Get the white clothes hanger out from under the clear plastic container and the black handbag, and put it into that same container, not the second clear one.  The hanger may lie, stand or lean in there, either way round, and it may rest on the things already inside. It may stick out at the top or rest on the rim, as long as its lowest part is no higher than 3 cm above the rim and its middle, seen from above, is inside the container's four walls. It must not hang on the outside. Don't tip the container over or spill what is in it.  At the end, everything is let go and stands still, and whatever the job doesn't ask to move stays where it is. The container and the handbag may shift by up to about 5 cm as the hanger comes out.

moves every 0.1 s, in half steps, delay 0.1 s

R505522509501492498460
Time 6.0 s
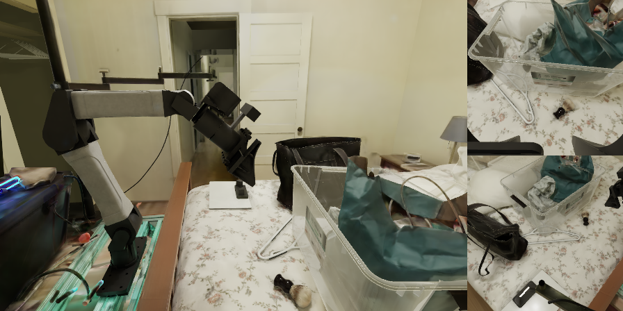C517 R509560388574566511513503401074

R510544520501486498460
R508590535502474499472
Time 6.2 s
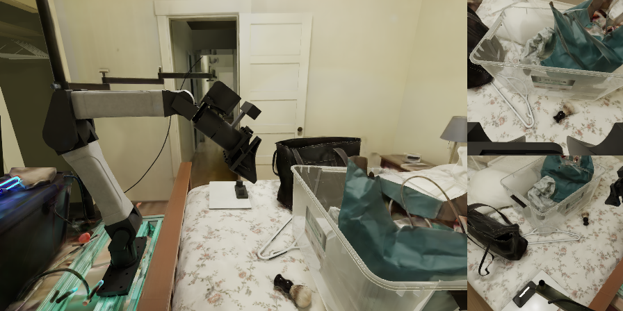C517 R512558388577562512513502401048

R501634546500464508494
R501660558499456511507
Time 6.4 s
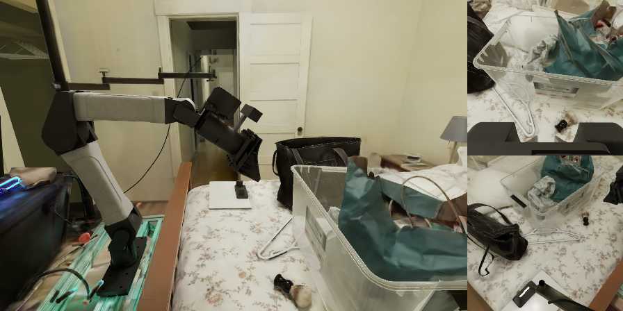C517 R514562390580558516518502402028

R501668566501450510500
R498680571499446511500
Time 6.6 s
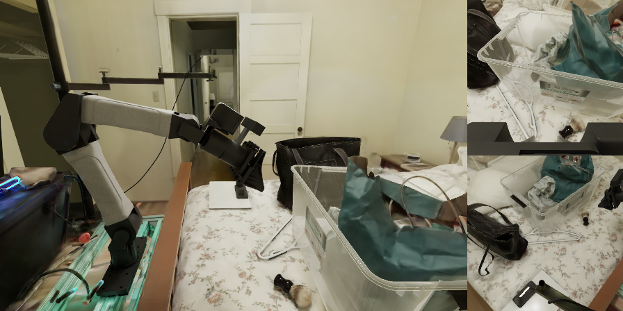C517 R518571393580555524527502404032

R492684571500446513500
R488680572499444511500
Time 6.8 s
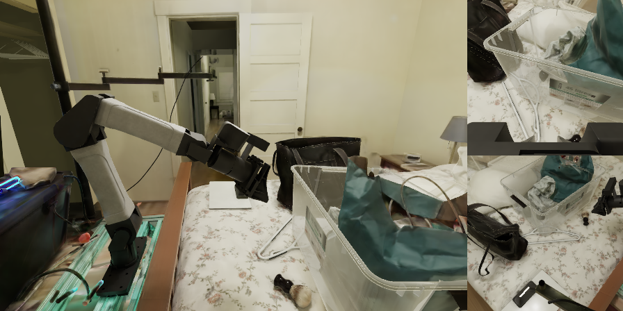C517 R521582398578553533538501408032

R486678571499444511500
R481672568499446511500
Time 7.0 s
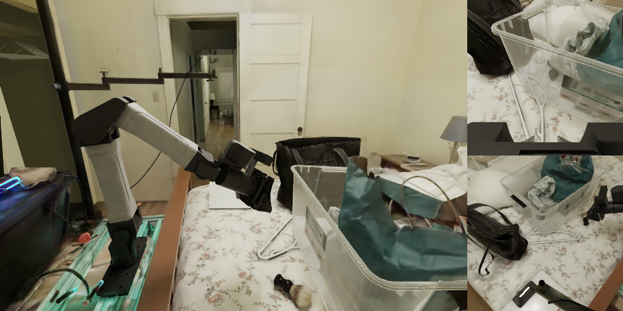C517 R524593403575551542549500413032

R478668567501446510500
R474650560500452508500
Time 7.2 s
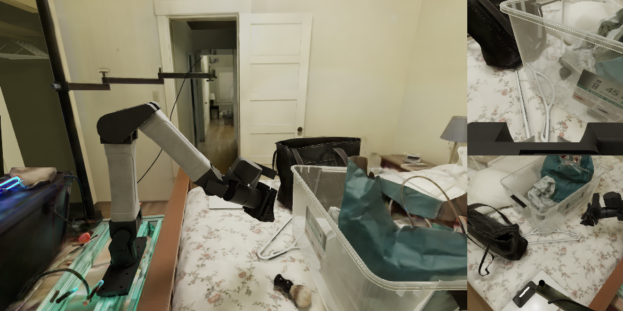C517 R527604408570550551559499420032

R470634553501456510500
R469604545500464508500
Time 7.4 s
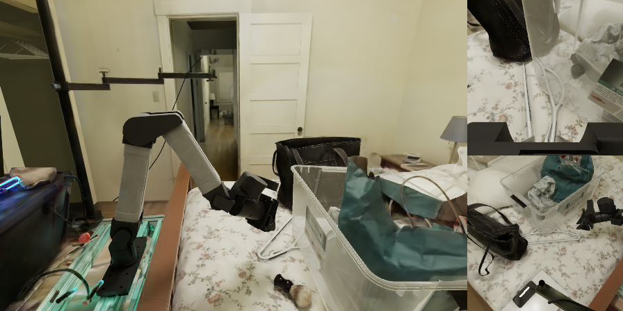C517 R528615412564550558567499426032

R476582538500468506500
R484552532501476502500
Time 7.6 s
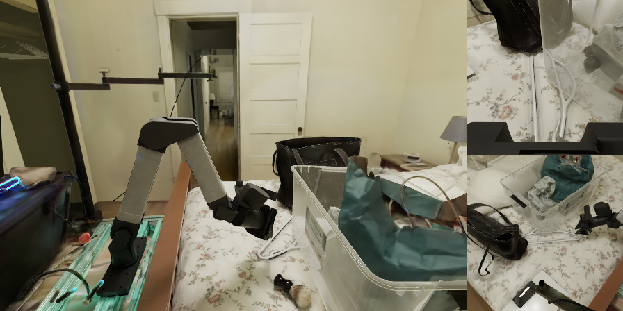C517 R526623414558552563573501431032

R491534526502480499500
R487524520501486502500
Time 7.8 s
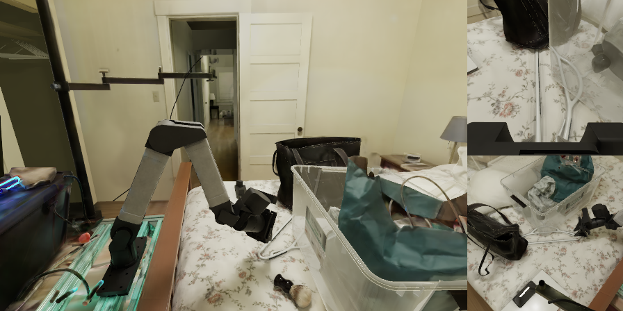C517 R526626416556551565576500435032

R486522515501490504500
R485520513501492504500
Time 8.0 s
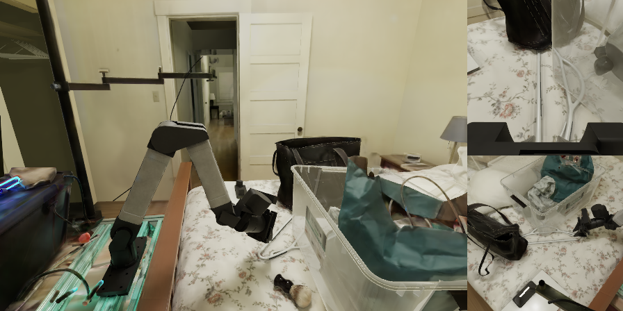C517 R527626416555550567577500436032

R484522511500492506500
R482522510500494506500
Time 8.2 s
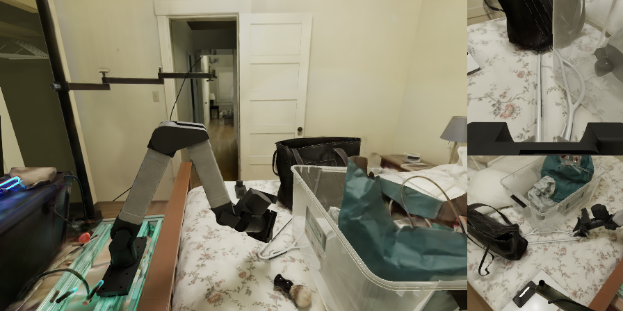C517 R527626417555550567578500437032

R482522510500494506500
R481522508500496506500
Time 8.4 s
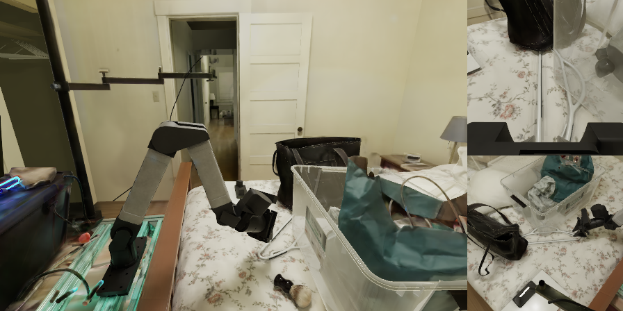C517 R527627417554550568578500438032

R487516504
R490510501
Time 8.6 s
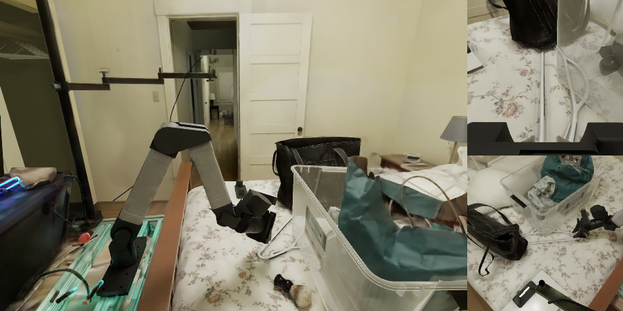C517 R526628418553551568579501439032

R494506500
R494504500
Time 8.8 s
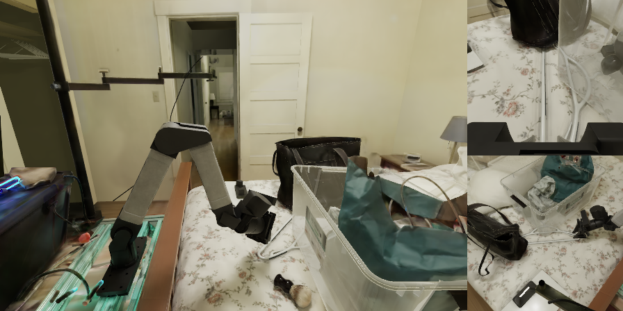C517 R526629418552551569579501439032

R494504500
R494504500
R495504497
R495504497
R495504497
R495504497
hold
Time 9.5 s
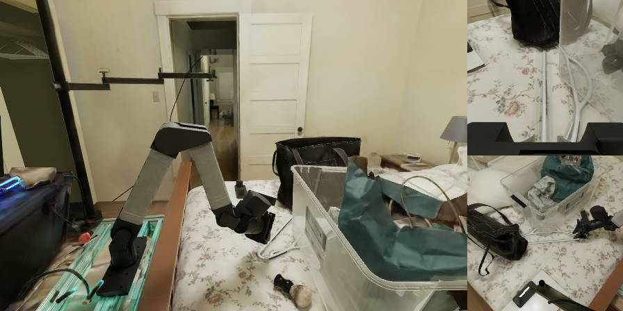C517 R525629418552551569579501439032

hold
hold
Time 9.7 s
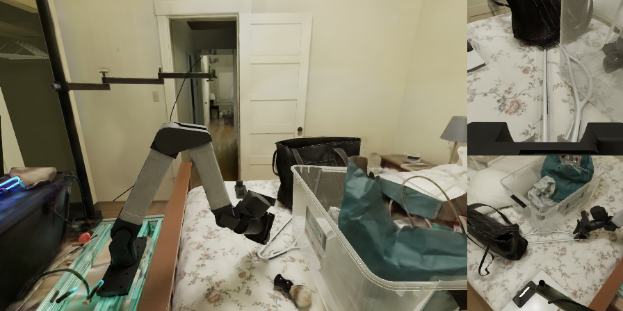C517 R525629418552551568579502439032

hold
R507518510
R511536517
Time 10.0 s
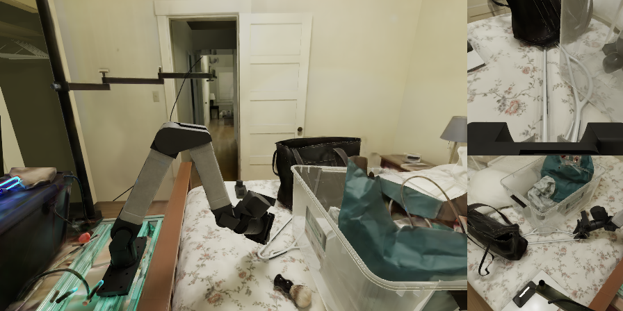C517 R525629418552551569579501439032

R510542520
R518534518
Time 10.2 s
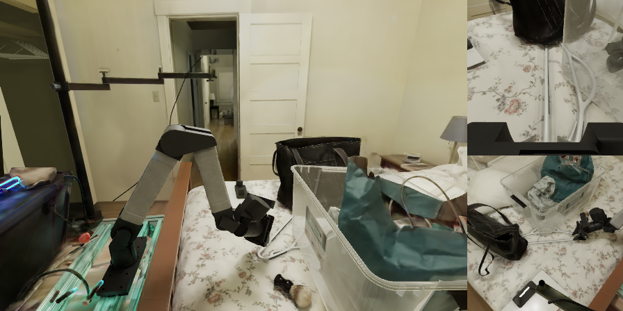C517 R524633420551552569580502440032

R531516514
R537508512500504494500
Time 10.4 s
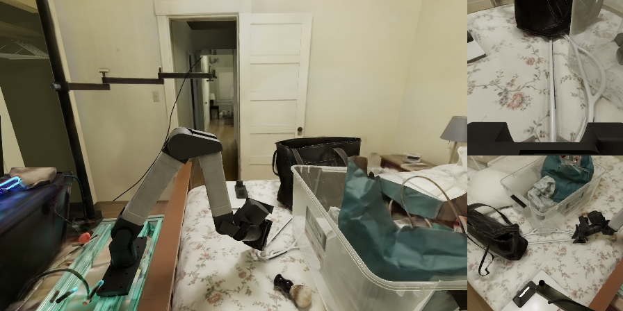C517 R523638421549553569581503441032

R534506511501504496500
R532502509
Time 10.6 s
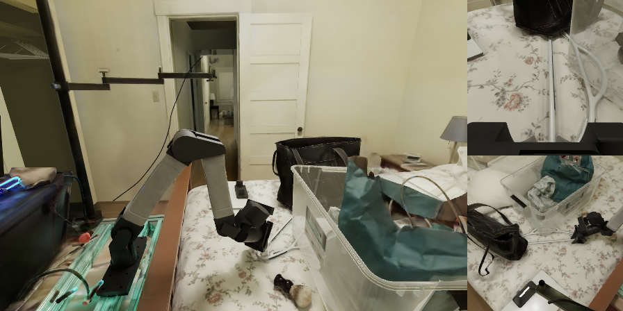C517 R524639421549553569581503441032

R529500508501504496500
R529502508501504496500
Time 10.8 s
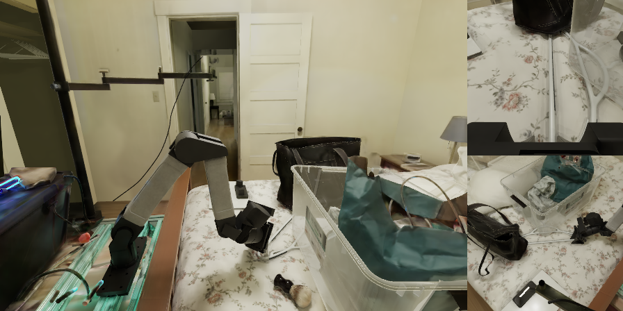C517 R524640422549552569581503441032

R527508507
R524512505
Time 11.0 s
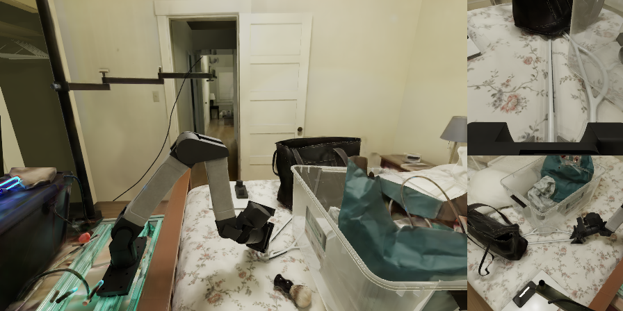C517 R525641422550552570581502441032

R518512505
R516510504
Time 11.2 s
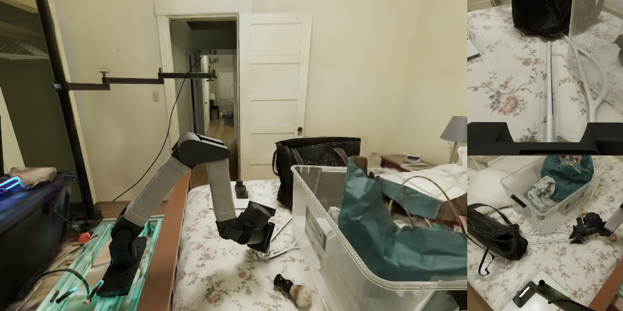C517 R526641423550551570581502441032

R515510502
R515510502
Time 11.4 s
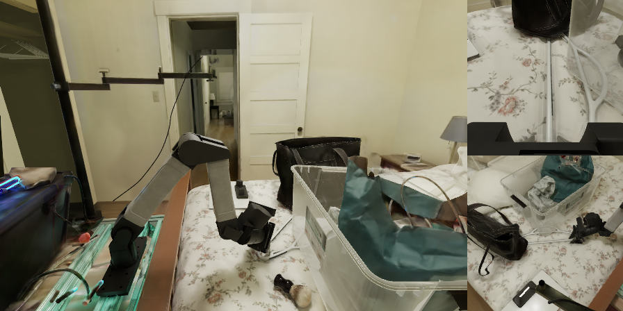C517 R526641423550550570581502441032

R515510502
R515510502
R508510500
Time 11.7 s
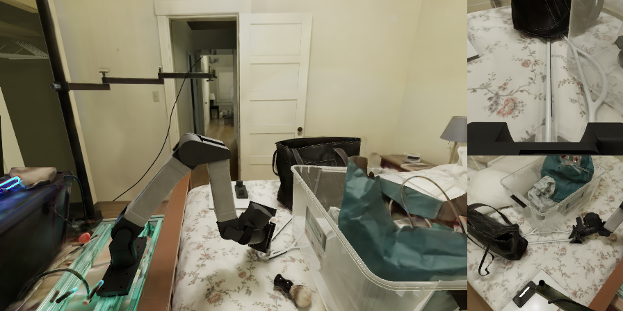C517 R527641423550550570581502441032

R504508499
R501508498
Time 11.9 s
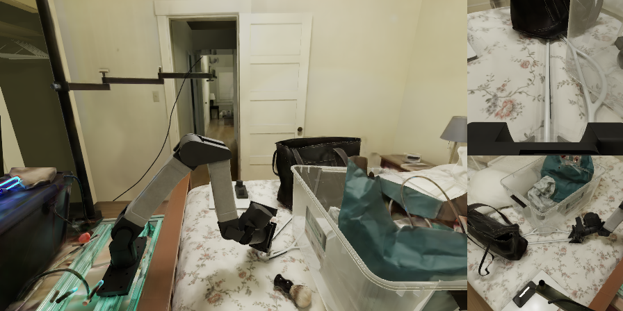C517 R528641423551550570581502441032

R501508498
R501508498
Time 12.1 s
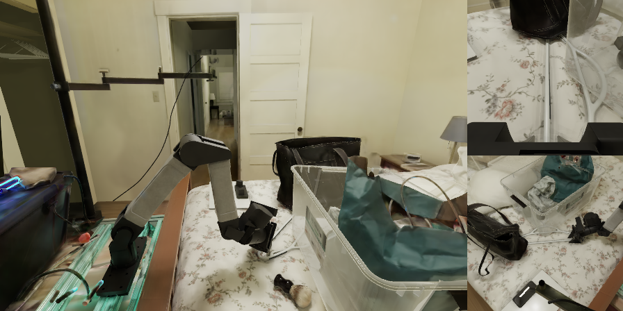C517 R528641423551550570581502441032

R501508498
R499508498
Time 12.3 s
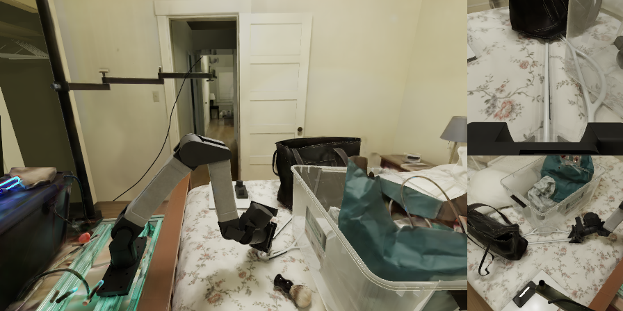C517 R528641423551550570580502440032

R499508496
R499508496
R499508496
R499508496
R499508496498502501468
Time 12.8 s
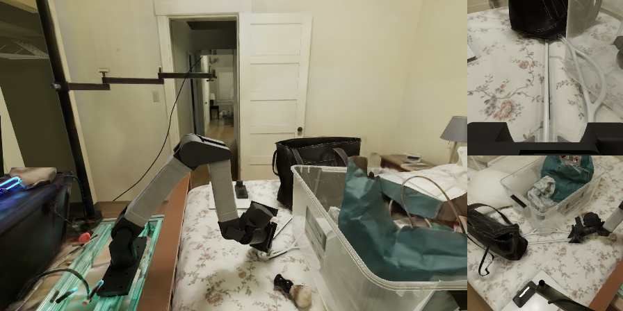C517 R528641423551550570580502440032

R499508496498502501468
R502508491496504499483
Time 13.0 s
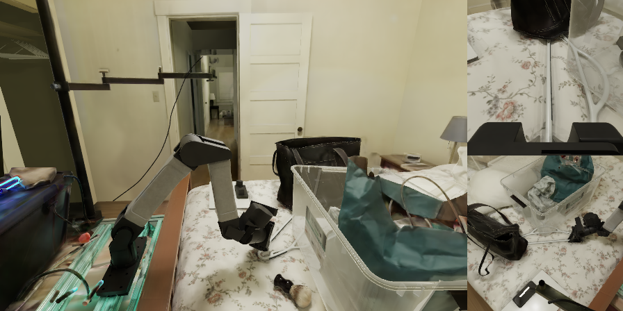C517 R528641424550550571581503441013

R500504487496504499491
R499504490496502499491
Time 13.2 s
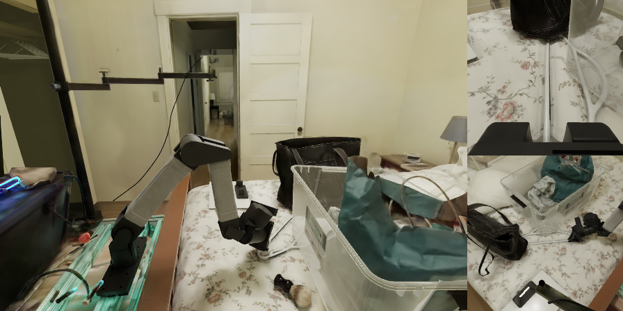C517 R528641425550550571580503441009

R499504488496502501491
R499502488
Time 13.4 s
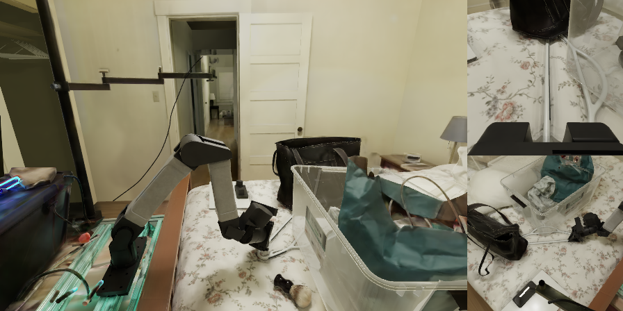C517 R528641425551550570580502441009

R499502490
R499502490
R499502490
R480494489
R459488487
R431482487
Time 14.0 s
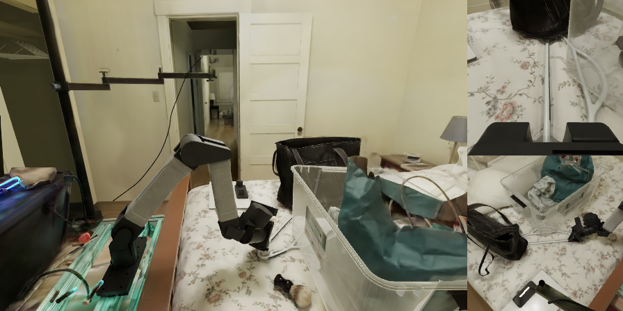C517 R528641424551550570580502440009

R411476487497500505491
R400474492500498506492
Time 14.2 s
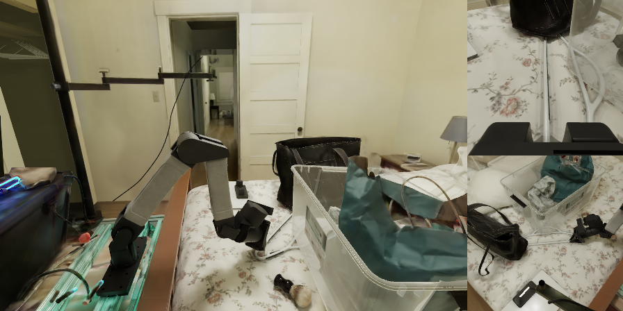C517 R523640423553551568579500438008

R396472495502496506492
R394470500504496507492
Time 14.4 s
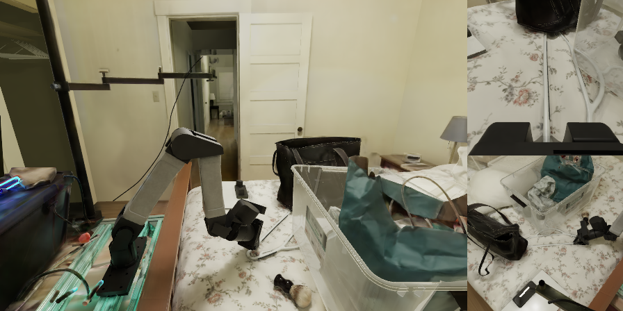C517 R517639422553553566578499438008

R390468503506494507492
R391468505507494508492
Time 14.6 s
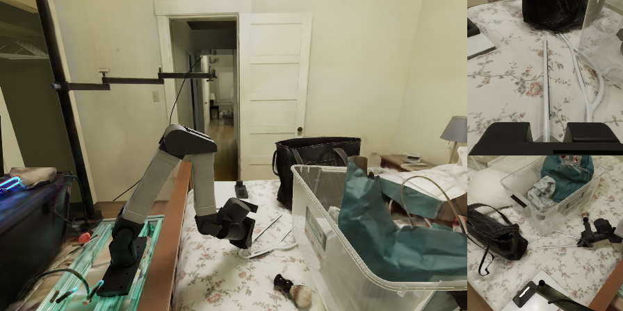C517 R510638421553554565578499437008

R395466504508494506492
R395446506510494505492
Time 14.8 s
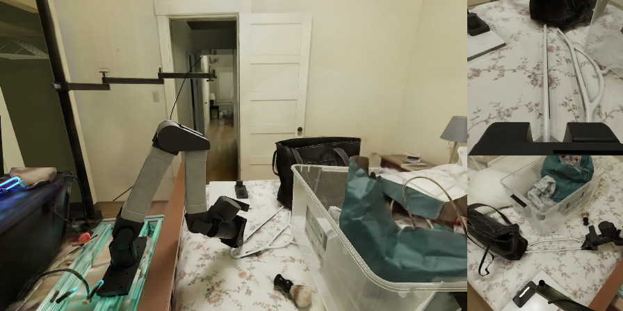C517 R503636421552555565578500437008

R396428508511494503492
R411398508514494498492
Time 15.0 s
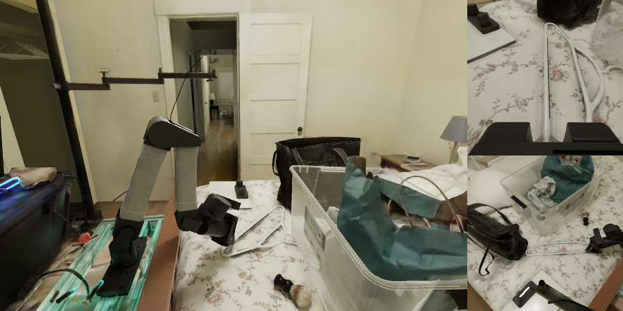C517 R494634421550557565578502438008

R427378507515496494492
R471396509514500485492
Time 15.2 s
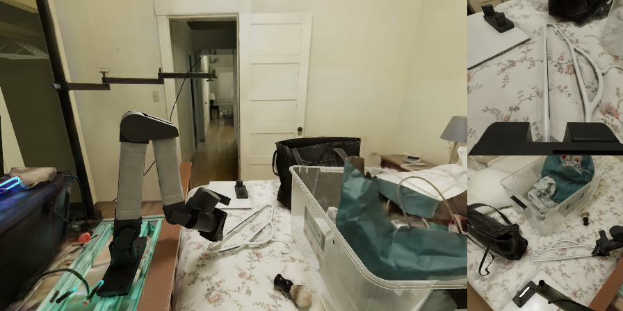C517 R484628421546559566579506439008

R499428511516500483492
R501472504510500491492
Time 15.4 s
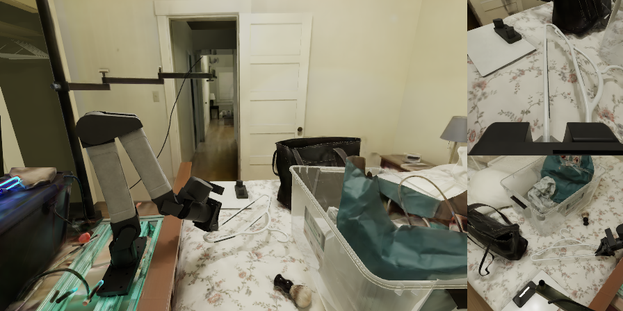C517 R483620422549555568579504439008

R494484502507500496492
R494484502507498496492
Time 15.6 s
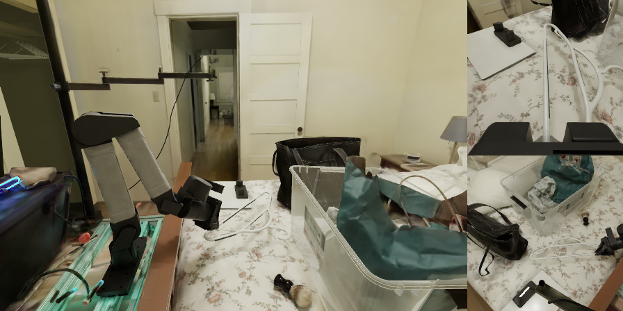C517 R483619422550554568579504439008

R494484502507498496492
R497484503507498496492
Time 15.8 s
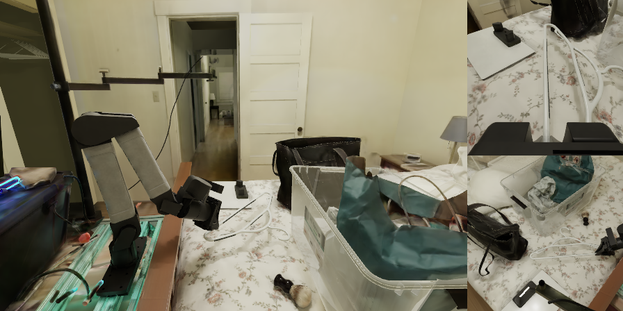C517 R483619422550554568579504439008

R499488502505498496492
R499490502
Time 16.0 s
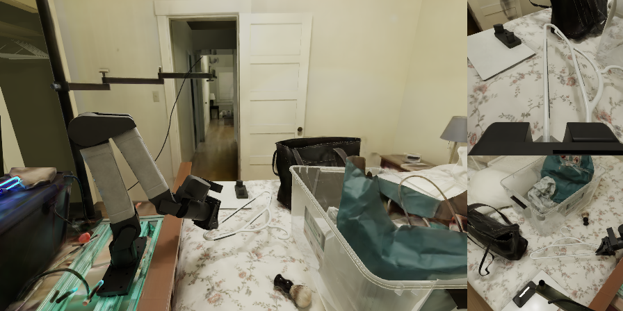C517 R482618422550553568579504439008

R499494502
R499496502
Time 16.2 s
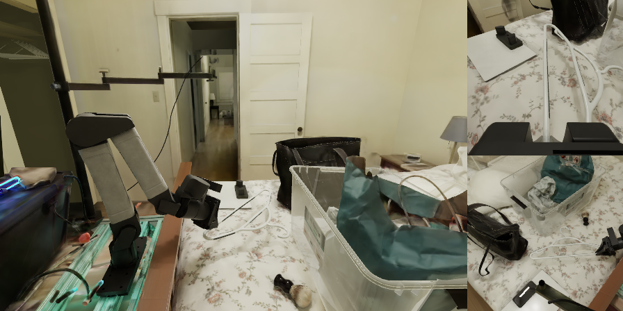C517 R482618422550552569579504439008

hold
hold
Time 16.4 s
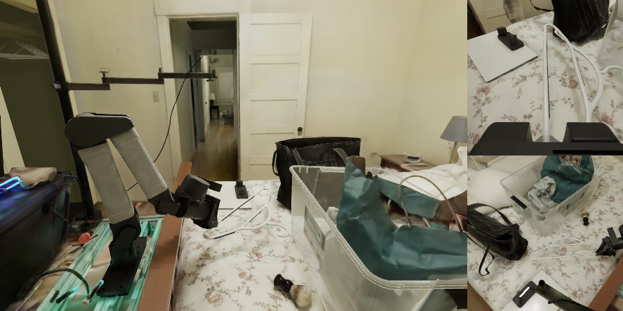C517 R482618422550552570580504440008

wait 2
R490456501510502505492
R478412502519504509492
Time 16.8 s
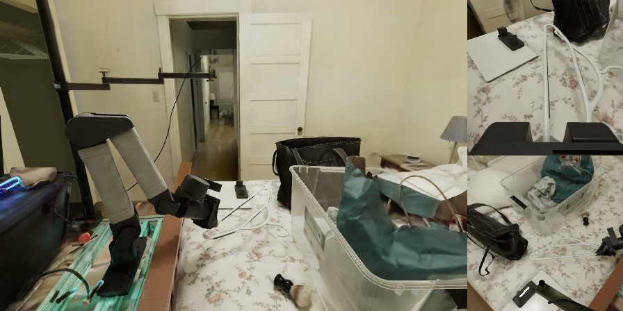C517 R481617422549552570580505440008

R483368507532508509492
R498344515537510506492
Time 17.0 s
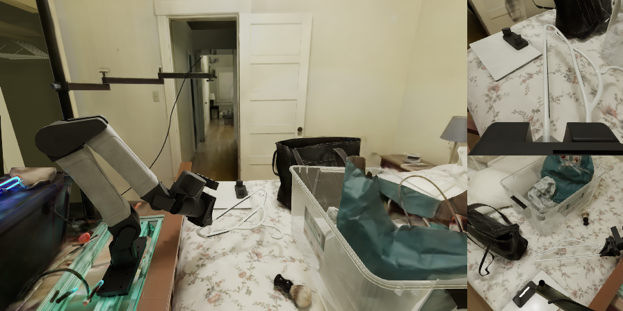C517 R476612421547553571579512439008

R508334519538512510492
R510330518539514511492
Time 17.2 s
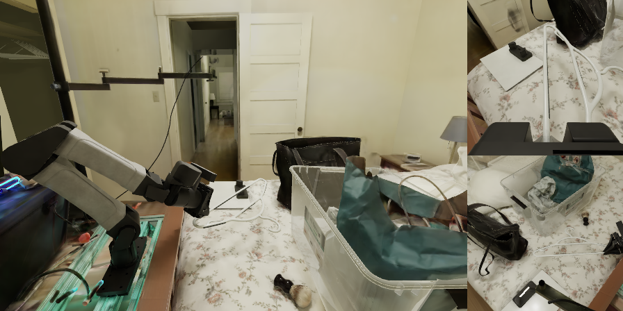C517 R475602421548548574576519438008

R513332515538516516492
R514334513539516518492
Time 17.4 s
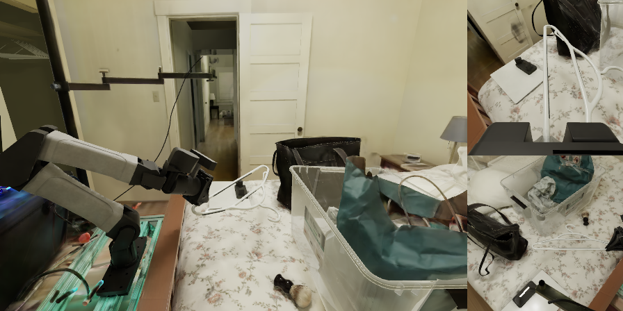C517 R475590422549543576573528438008

R520336513539518520492
R523338514539518520492
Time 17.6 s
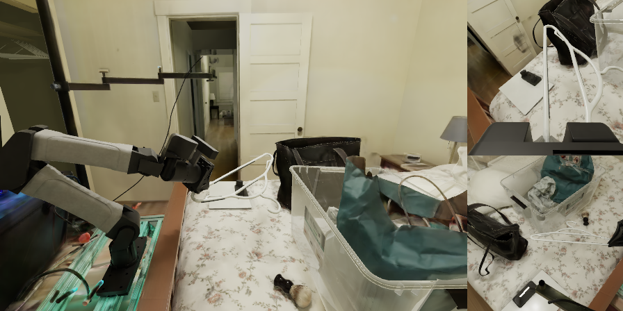C517 R476578423550538577569537437008

R531342514540520522492
R539348513539522526492
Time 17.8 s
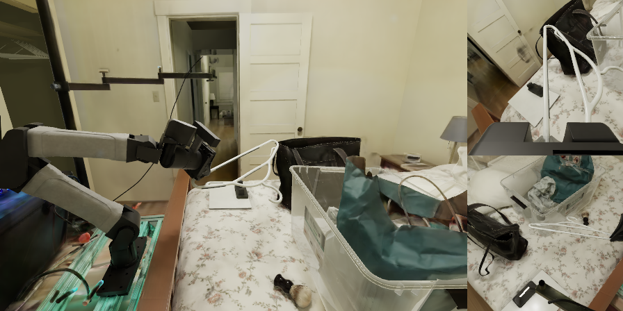C517 R478566424553533579564545438008

R552358514540524528492
R560364513540524530492
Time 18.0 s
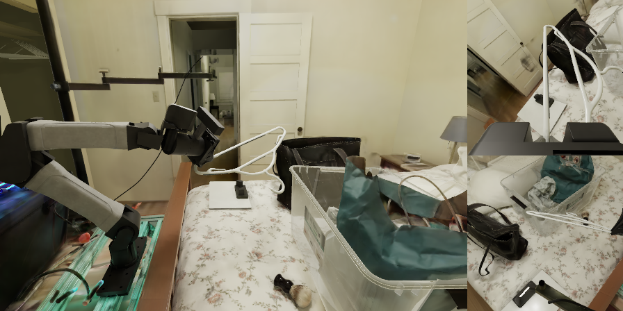C517 R481555425555528579558555440008

R575374513540526530492
R585378512540528528492
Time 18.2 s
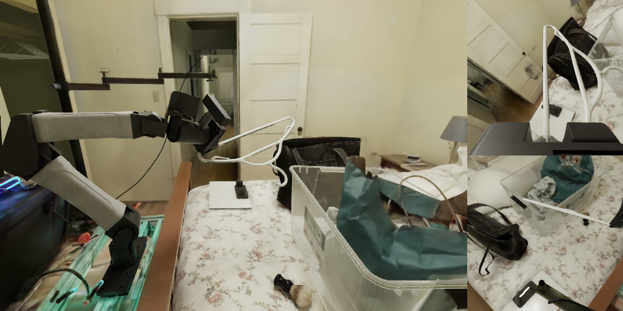C517 R486545426558524578551564442008

R598390513540530528492
R609396508539534526492
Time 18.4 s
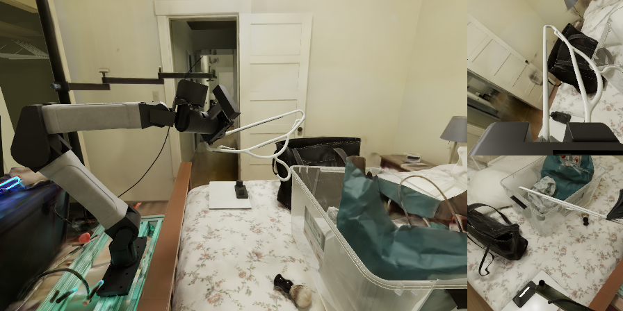C517 R492537428560521577543573447008

R609416503535534525492
R606432498532532524492
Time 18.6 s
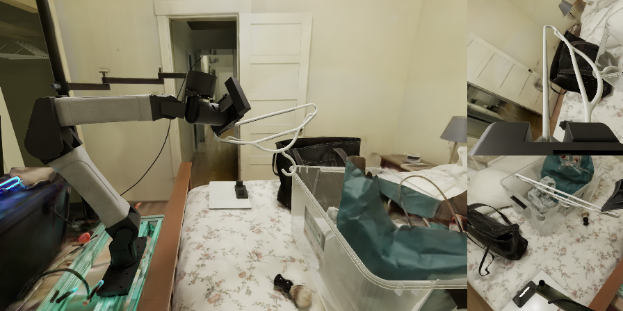C517 R500531430563519575534580451008

R599444496527530521492
R600454491525528520492
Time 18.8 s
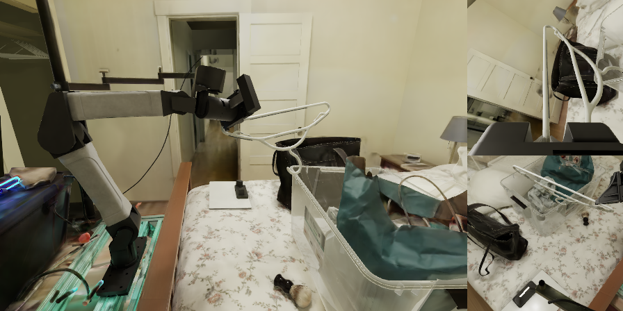C517 R507527431567518572525586455008

R603458490525528520492
R599464489522526518492
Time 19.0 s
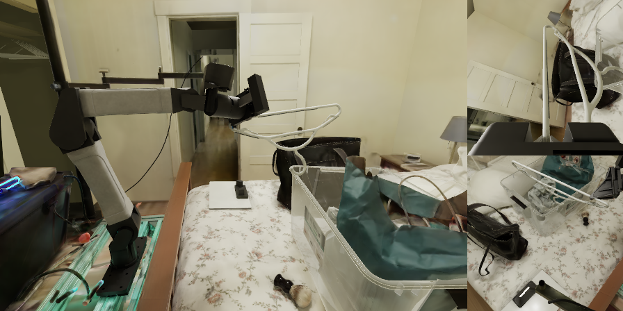C517 R513525431569518570518590459008

R601478489521526521492
R602488491521526523492
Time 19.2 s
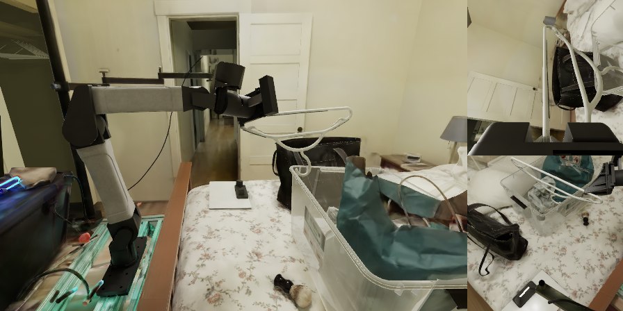C517 R520524431572519567510592463008

R595492491519526522492
R594506495517526522492
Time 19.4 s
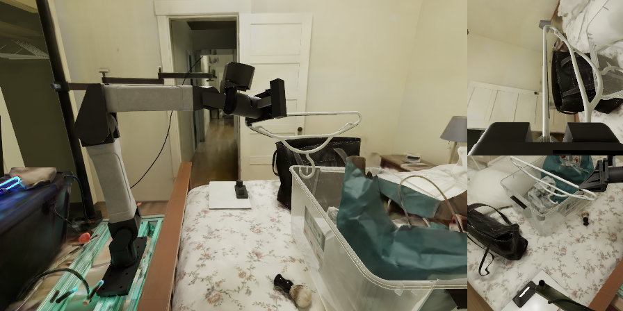C517 R527525432573521565503594467008

R594514499516528525492
R588518501513528523492
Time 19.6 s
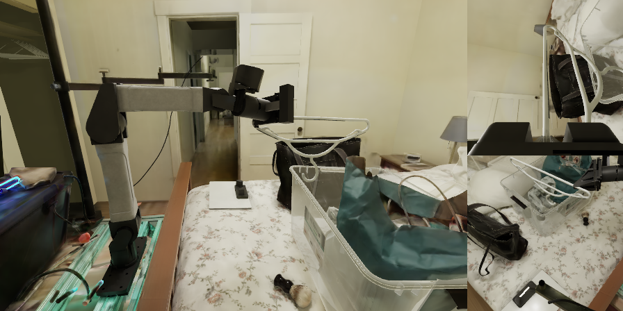C517 R532526432574522563497595470008

R583530511513528523492
R579536520513530523492
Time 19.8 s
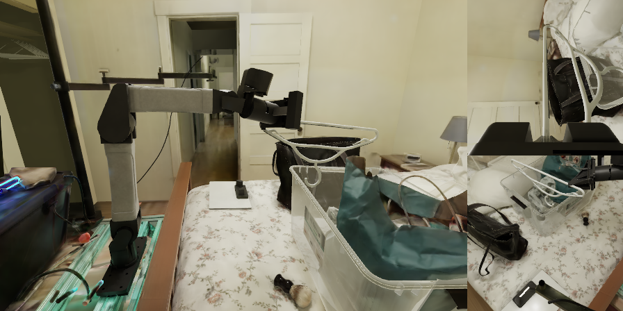C517 R539530432577526558487596474008

R574538530513528521492
R570540538513528521492
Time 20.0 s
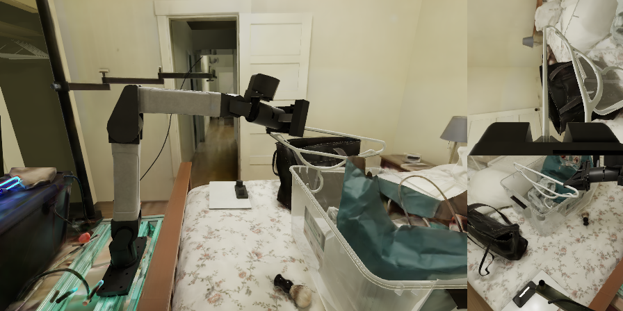C517 R544534434578530554479595478008

R570542538510528520492
R570544538510530520492
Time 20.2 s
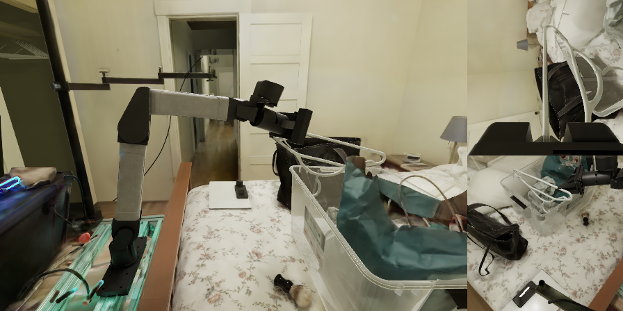C517 R548539437579534552472594481008

R553528524508524514492
R550536521507522517492
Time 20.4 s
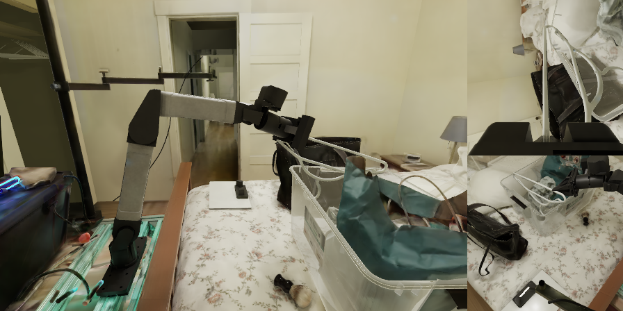C517 R552543441579537548466593485008

R552544522506520519492
R559556529506520521492
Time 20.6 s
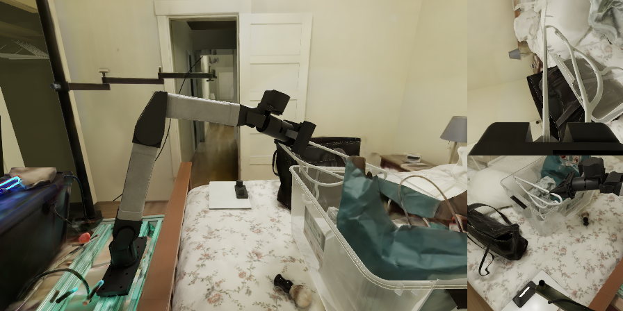C517 R555546442579540546461591488008

R545546524505514515492
R542554517503510518492
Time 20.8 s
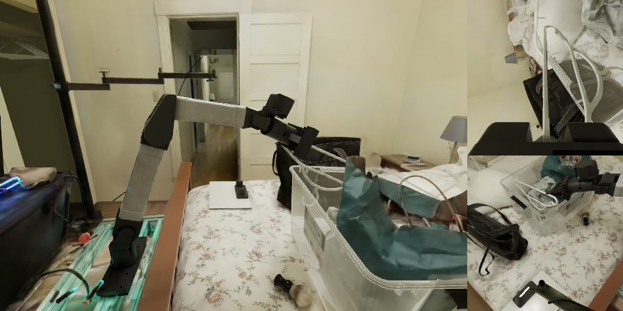C517 R558551444578544544455589491008

R545556510502508522492
R548554509502506522492
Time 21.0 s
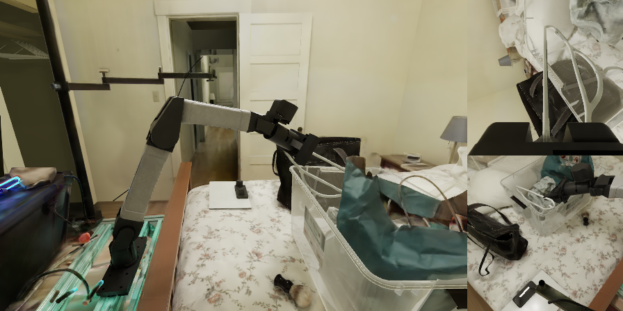C517 R560556445576549543450586492008

R548560498502500522492
R540556494502496520492
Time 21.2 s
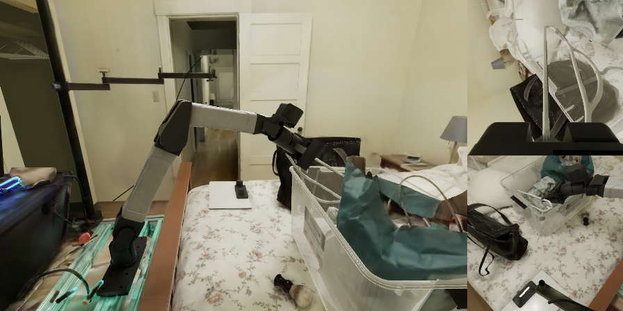C517 R563561446573554542444582492008

R535546490501494518492
R528536488502494514492
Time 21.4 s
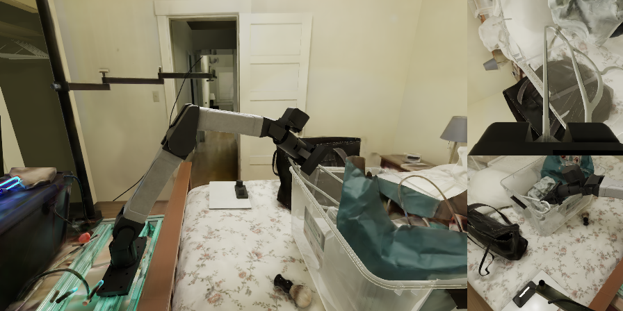C517 R565565446569558543439579491008

R522532491501492512492
R521524492501490510492
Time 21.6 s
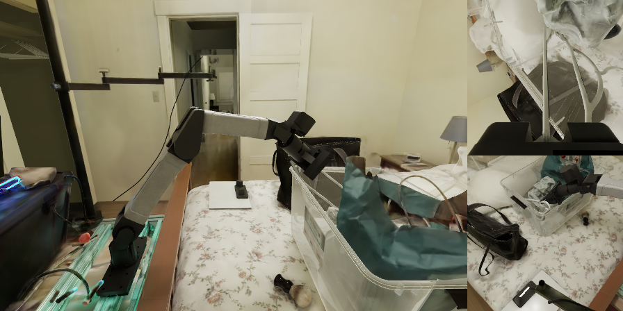C517 R566568445566561544436576491008

R518522490498490509492
R516524491498490507492
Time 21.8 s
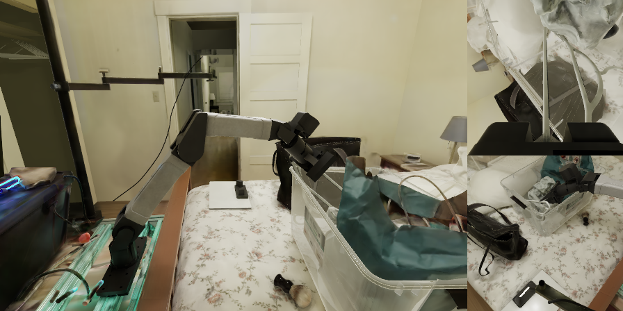C517 R567569444564563545434574490008

R516526491498492507492
R514526492498492507492
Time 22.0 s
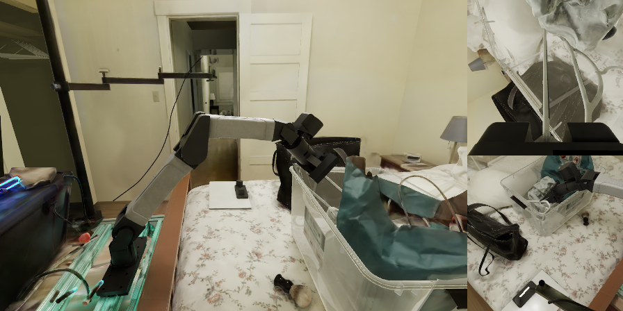C517 R568570444562564546433573489008

R514528490498492507492
R512524490499494504492
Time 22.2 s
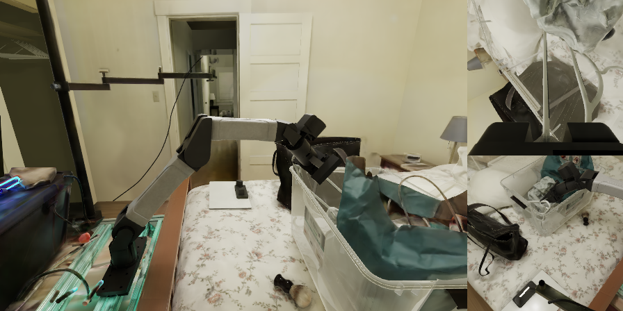C517 R569572443560565547431572488008

R511520495
R509516495
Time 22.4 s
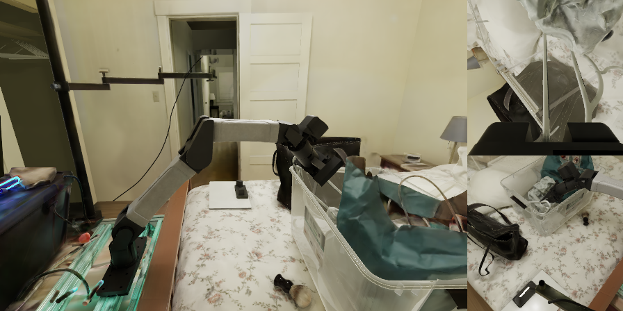C517 R569572442559566548431571487008

R510514497
R510514497
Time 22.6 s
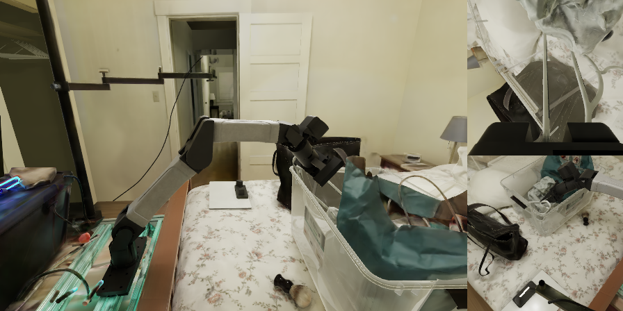C517 R569573442558566548431571487008

R510514497
R507514496
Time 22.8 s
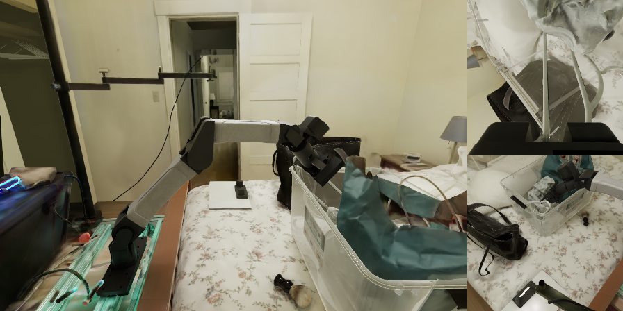C517 R569573443558565548431571487008

R505508494
R505504494
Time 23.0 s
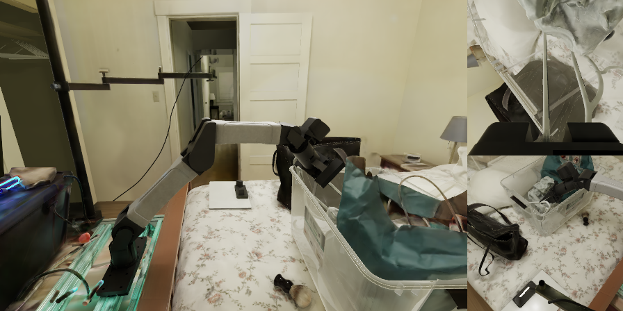C517 R569574443558566549431571486008

R503504495
R503504497
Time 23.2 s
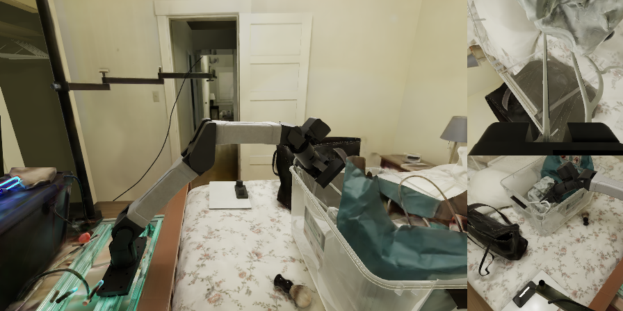C517 R570574443557566549431571486008

R501504498
R501504498
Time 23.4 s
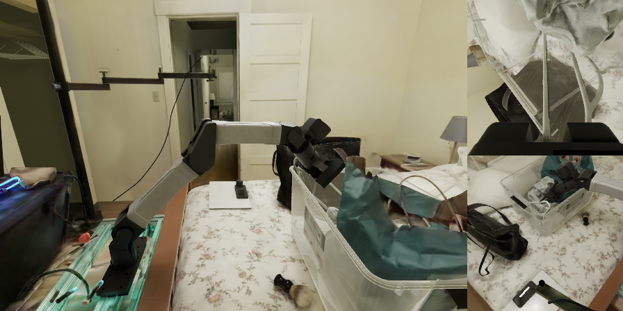C517 R570574443557566549431571486008

R501504498
R501504498
R501504498
R501504498
R501504498
R501504498
R501504498
R501504498
R499504498498500501536
R499504498500500500536
R500502500500500500530
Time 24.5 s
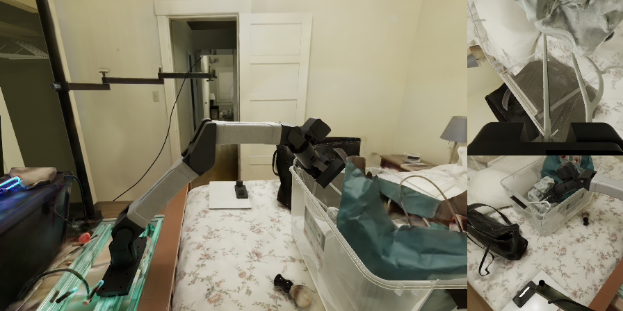C517 R570574442558566548431571486024

R499502502501498502509
R497502505
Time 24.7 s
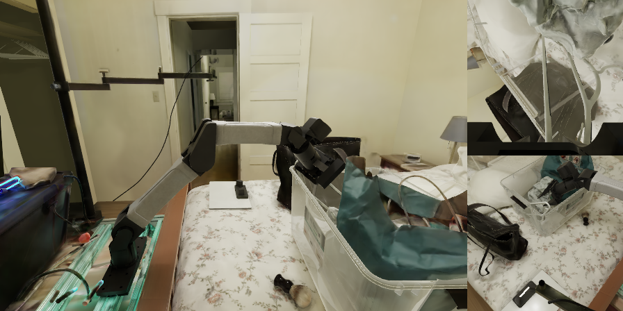C517 R570574442558566548431571486046

R497502505
R497496505
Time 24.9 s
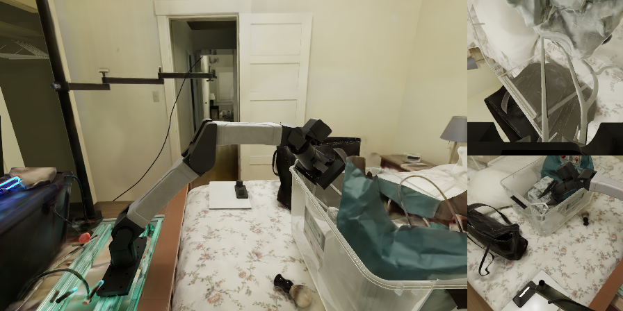C517 R570575441558567547430570486044

R497492505
R497492505
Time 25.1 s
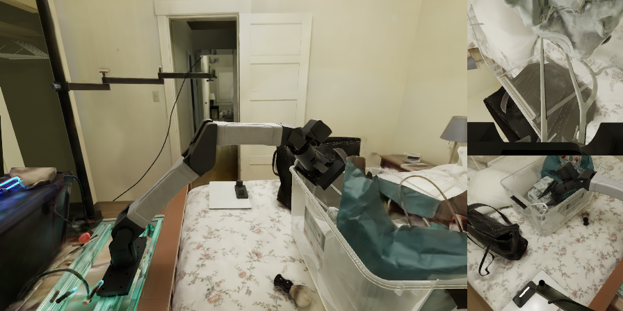C517 R570575441557567547430570486044

R497492505
R497494505
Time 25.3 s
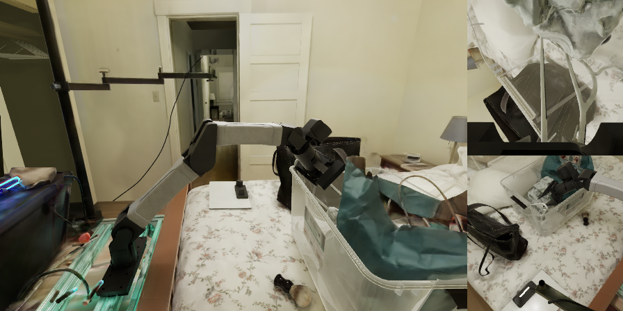C517 R570575441557567547430570486044

R497496505
R486482489
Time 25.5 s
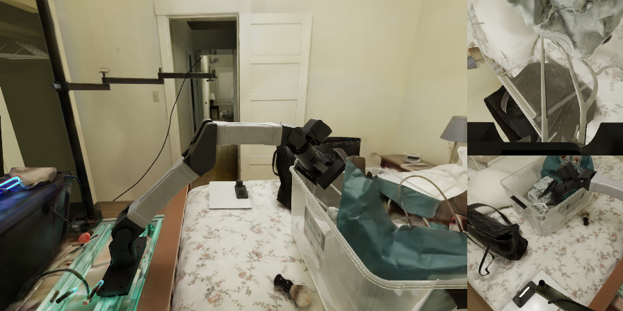C517 R570575442557567548430570486044

R475470472
R465456458
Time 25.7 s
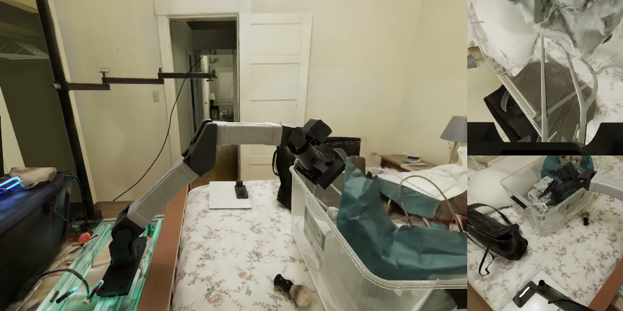C517 R570575442557567548430570485044

R457438448
R453406447
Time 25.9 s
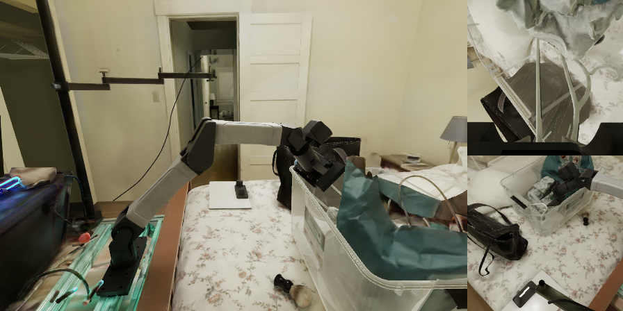C517 R568575439555568548429568485044

R448388451502500493500
R446378458502500493500
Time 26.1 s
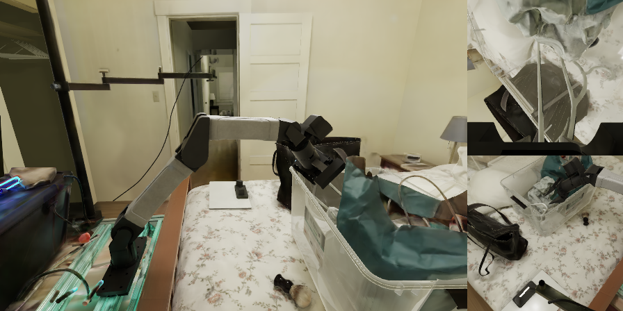C517 R565570434555568548428568486044

R445376462502500493500
R465402475502500491500
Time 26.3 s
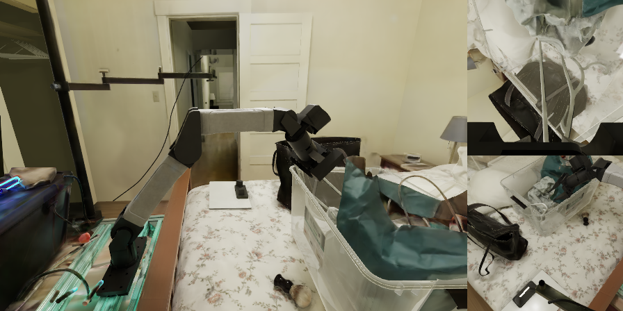C517 R561563431554569548427567486044

R481422487502500487500
R488442493502500487500
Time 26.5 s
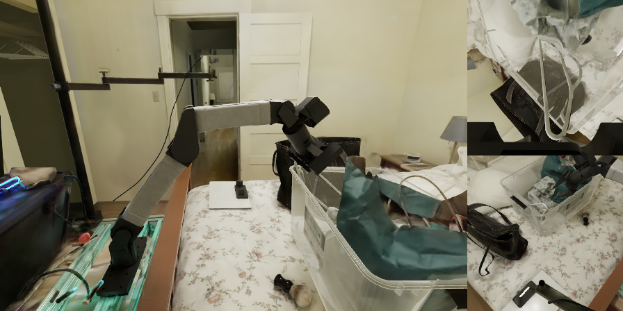C517 R559559430554569548427567486044

R488456493502500491500
R488458493502500491500
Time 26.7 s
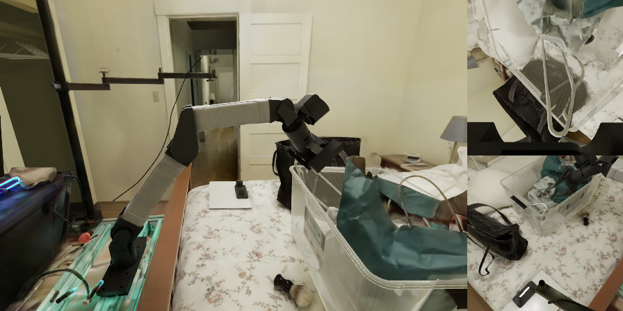C517 R559557429555568548428568486044

R488458493502500491500
R489462493500500494500
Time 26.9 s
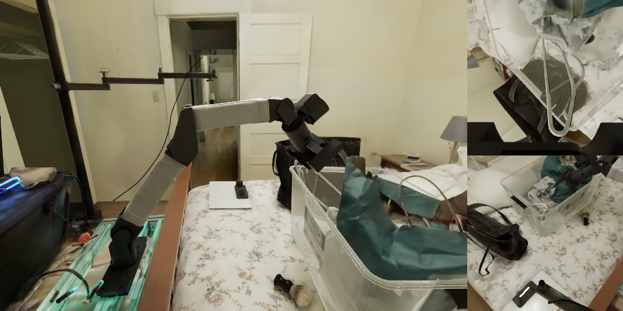C517 R559556429555568548429569485044

R492474494
R497494497
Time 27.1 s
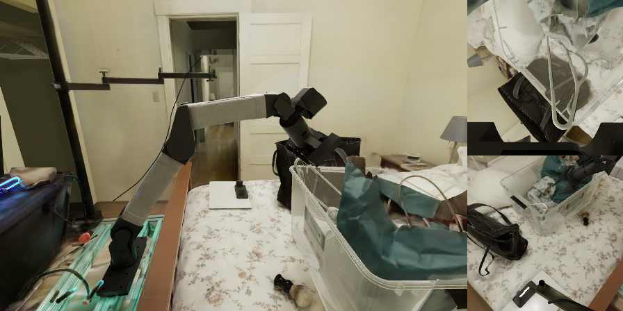C517 R558552429557566548430570486044

hold
hold
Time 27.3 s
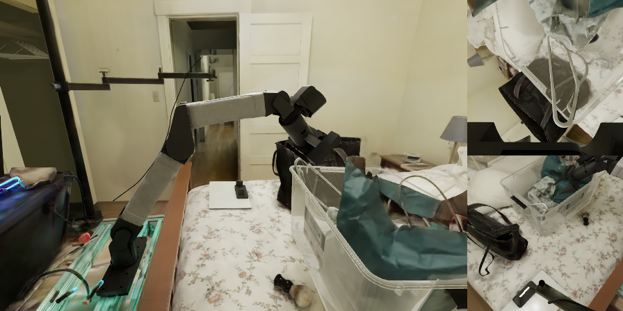C517 R557551429557566548431571486044

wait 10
R502504501
R502504501
R502504501
R502508499
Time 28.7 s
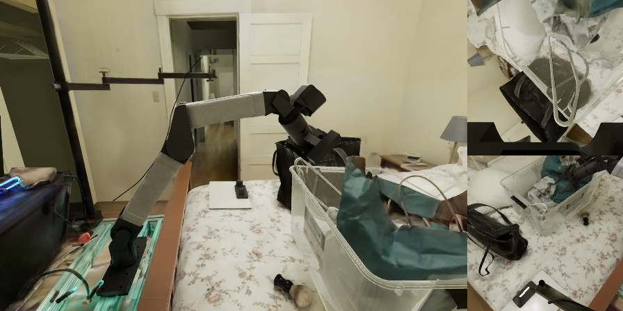C517 R557551429558566548431571486044

R502508499
R502508501
R502508501
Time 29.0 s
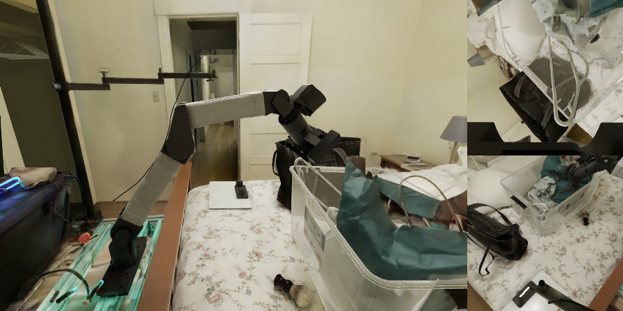C517 R557551429557566548431571486044

R502508499
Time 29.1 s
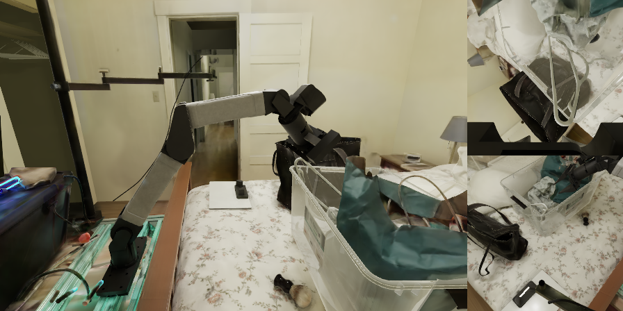C517 R557551429558566548431571486044

done
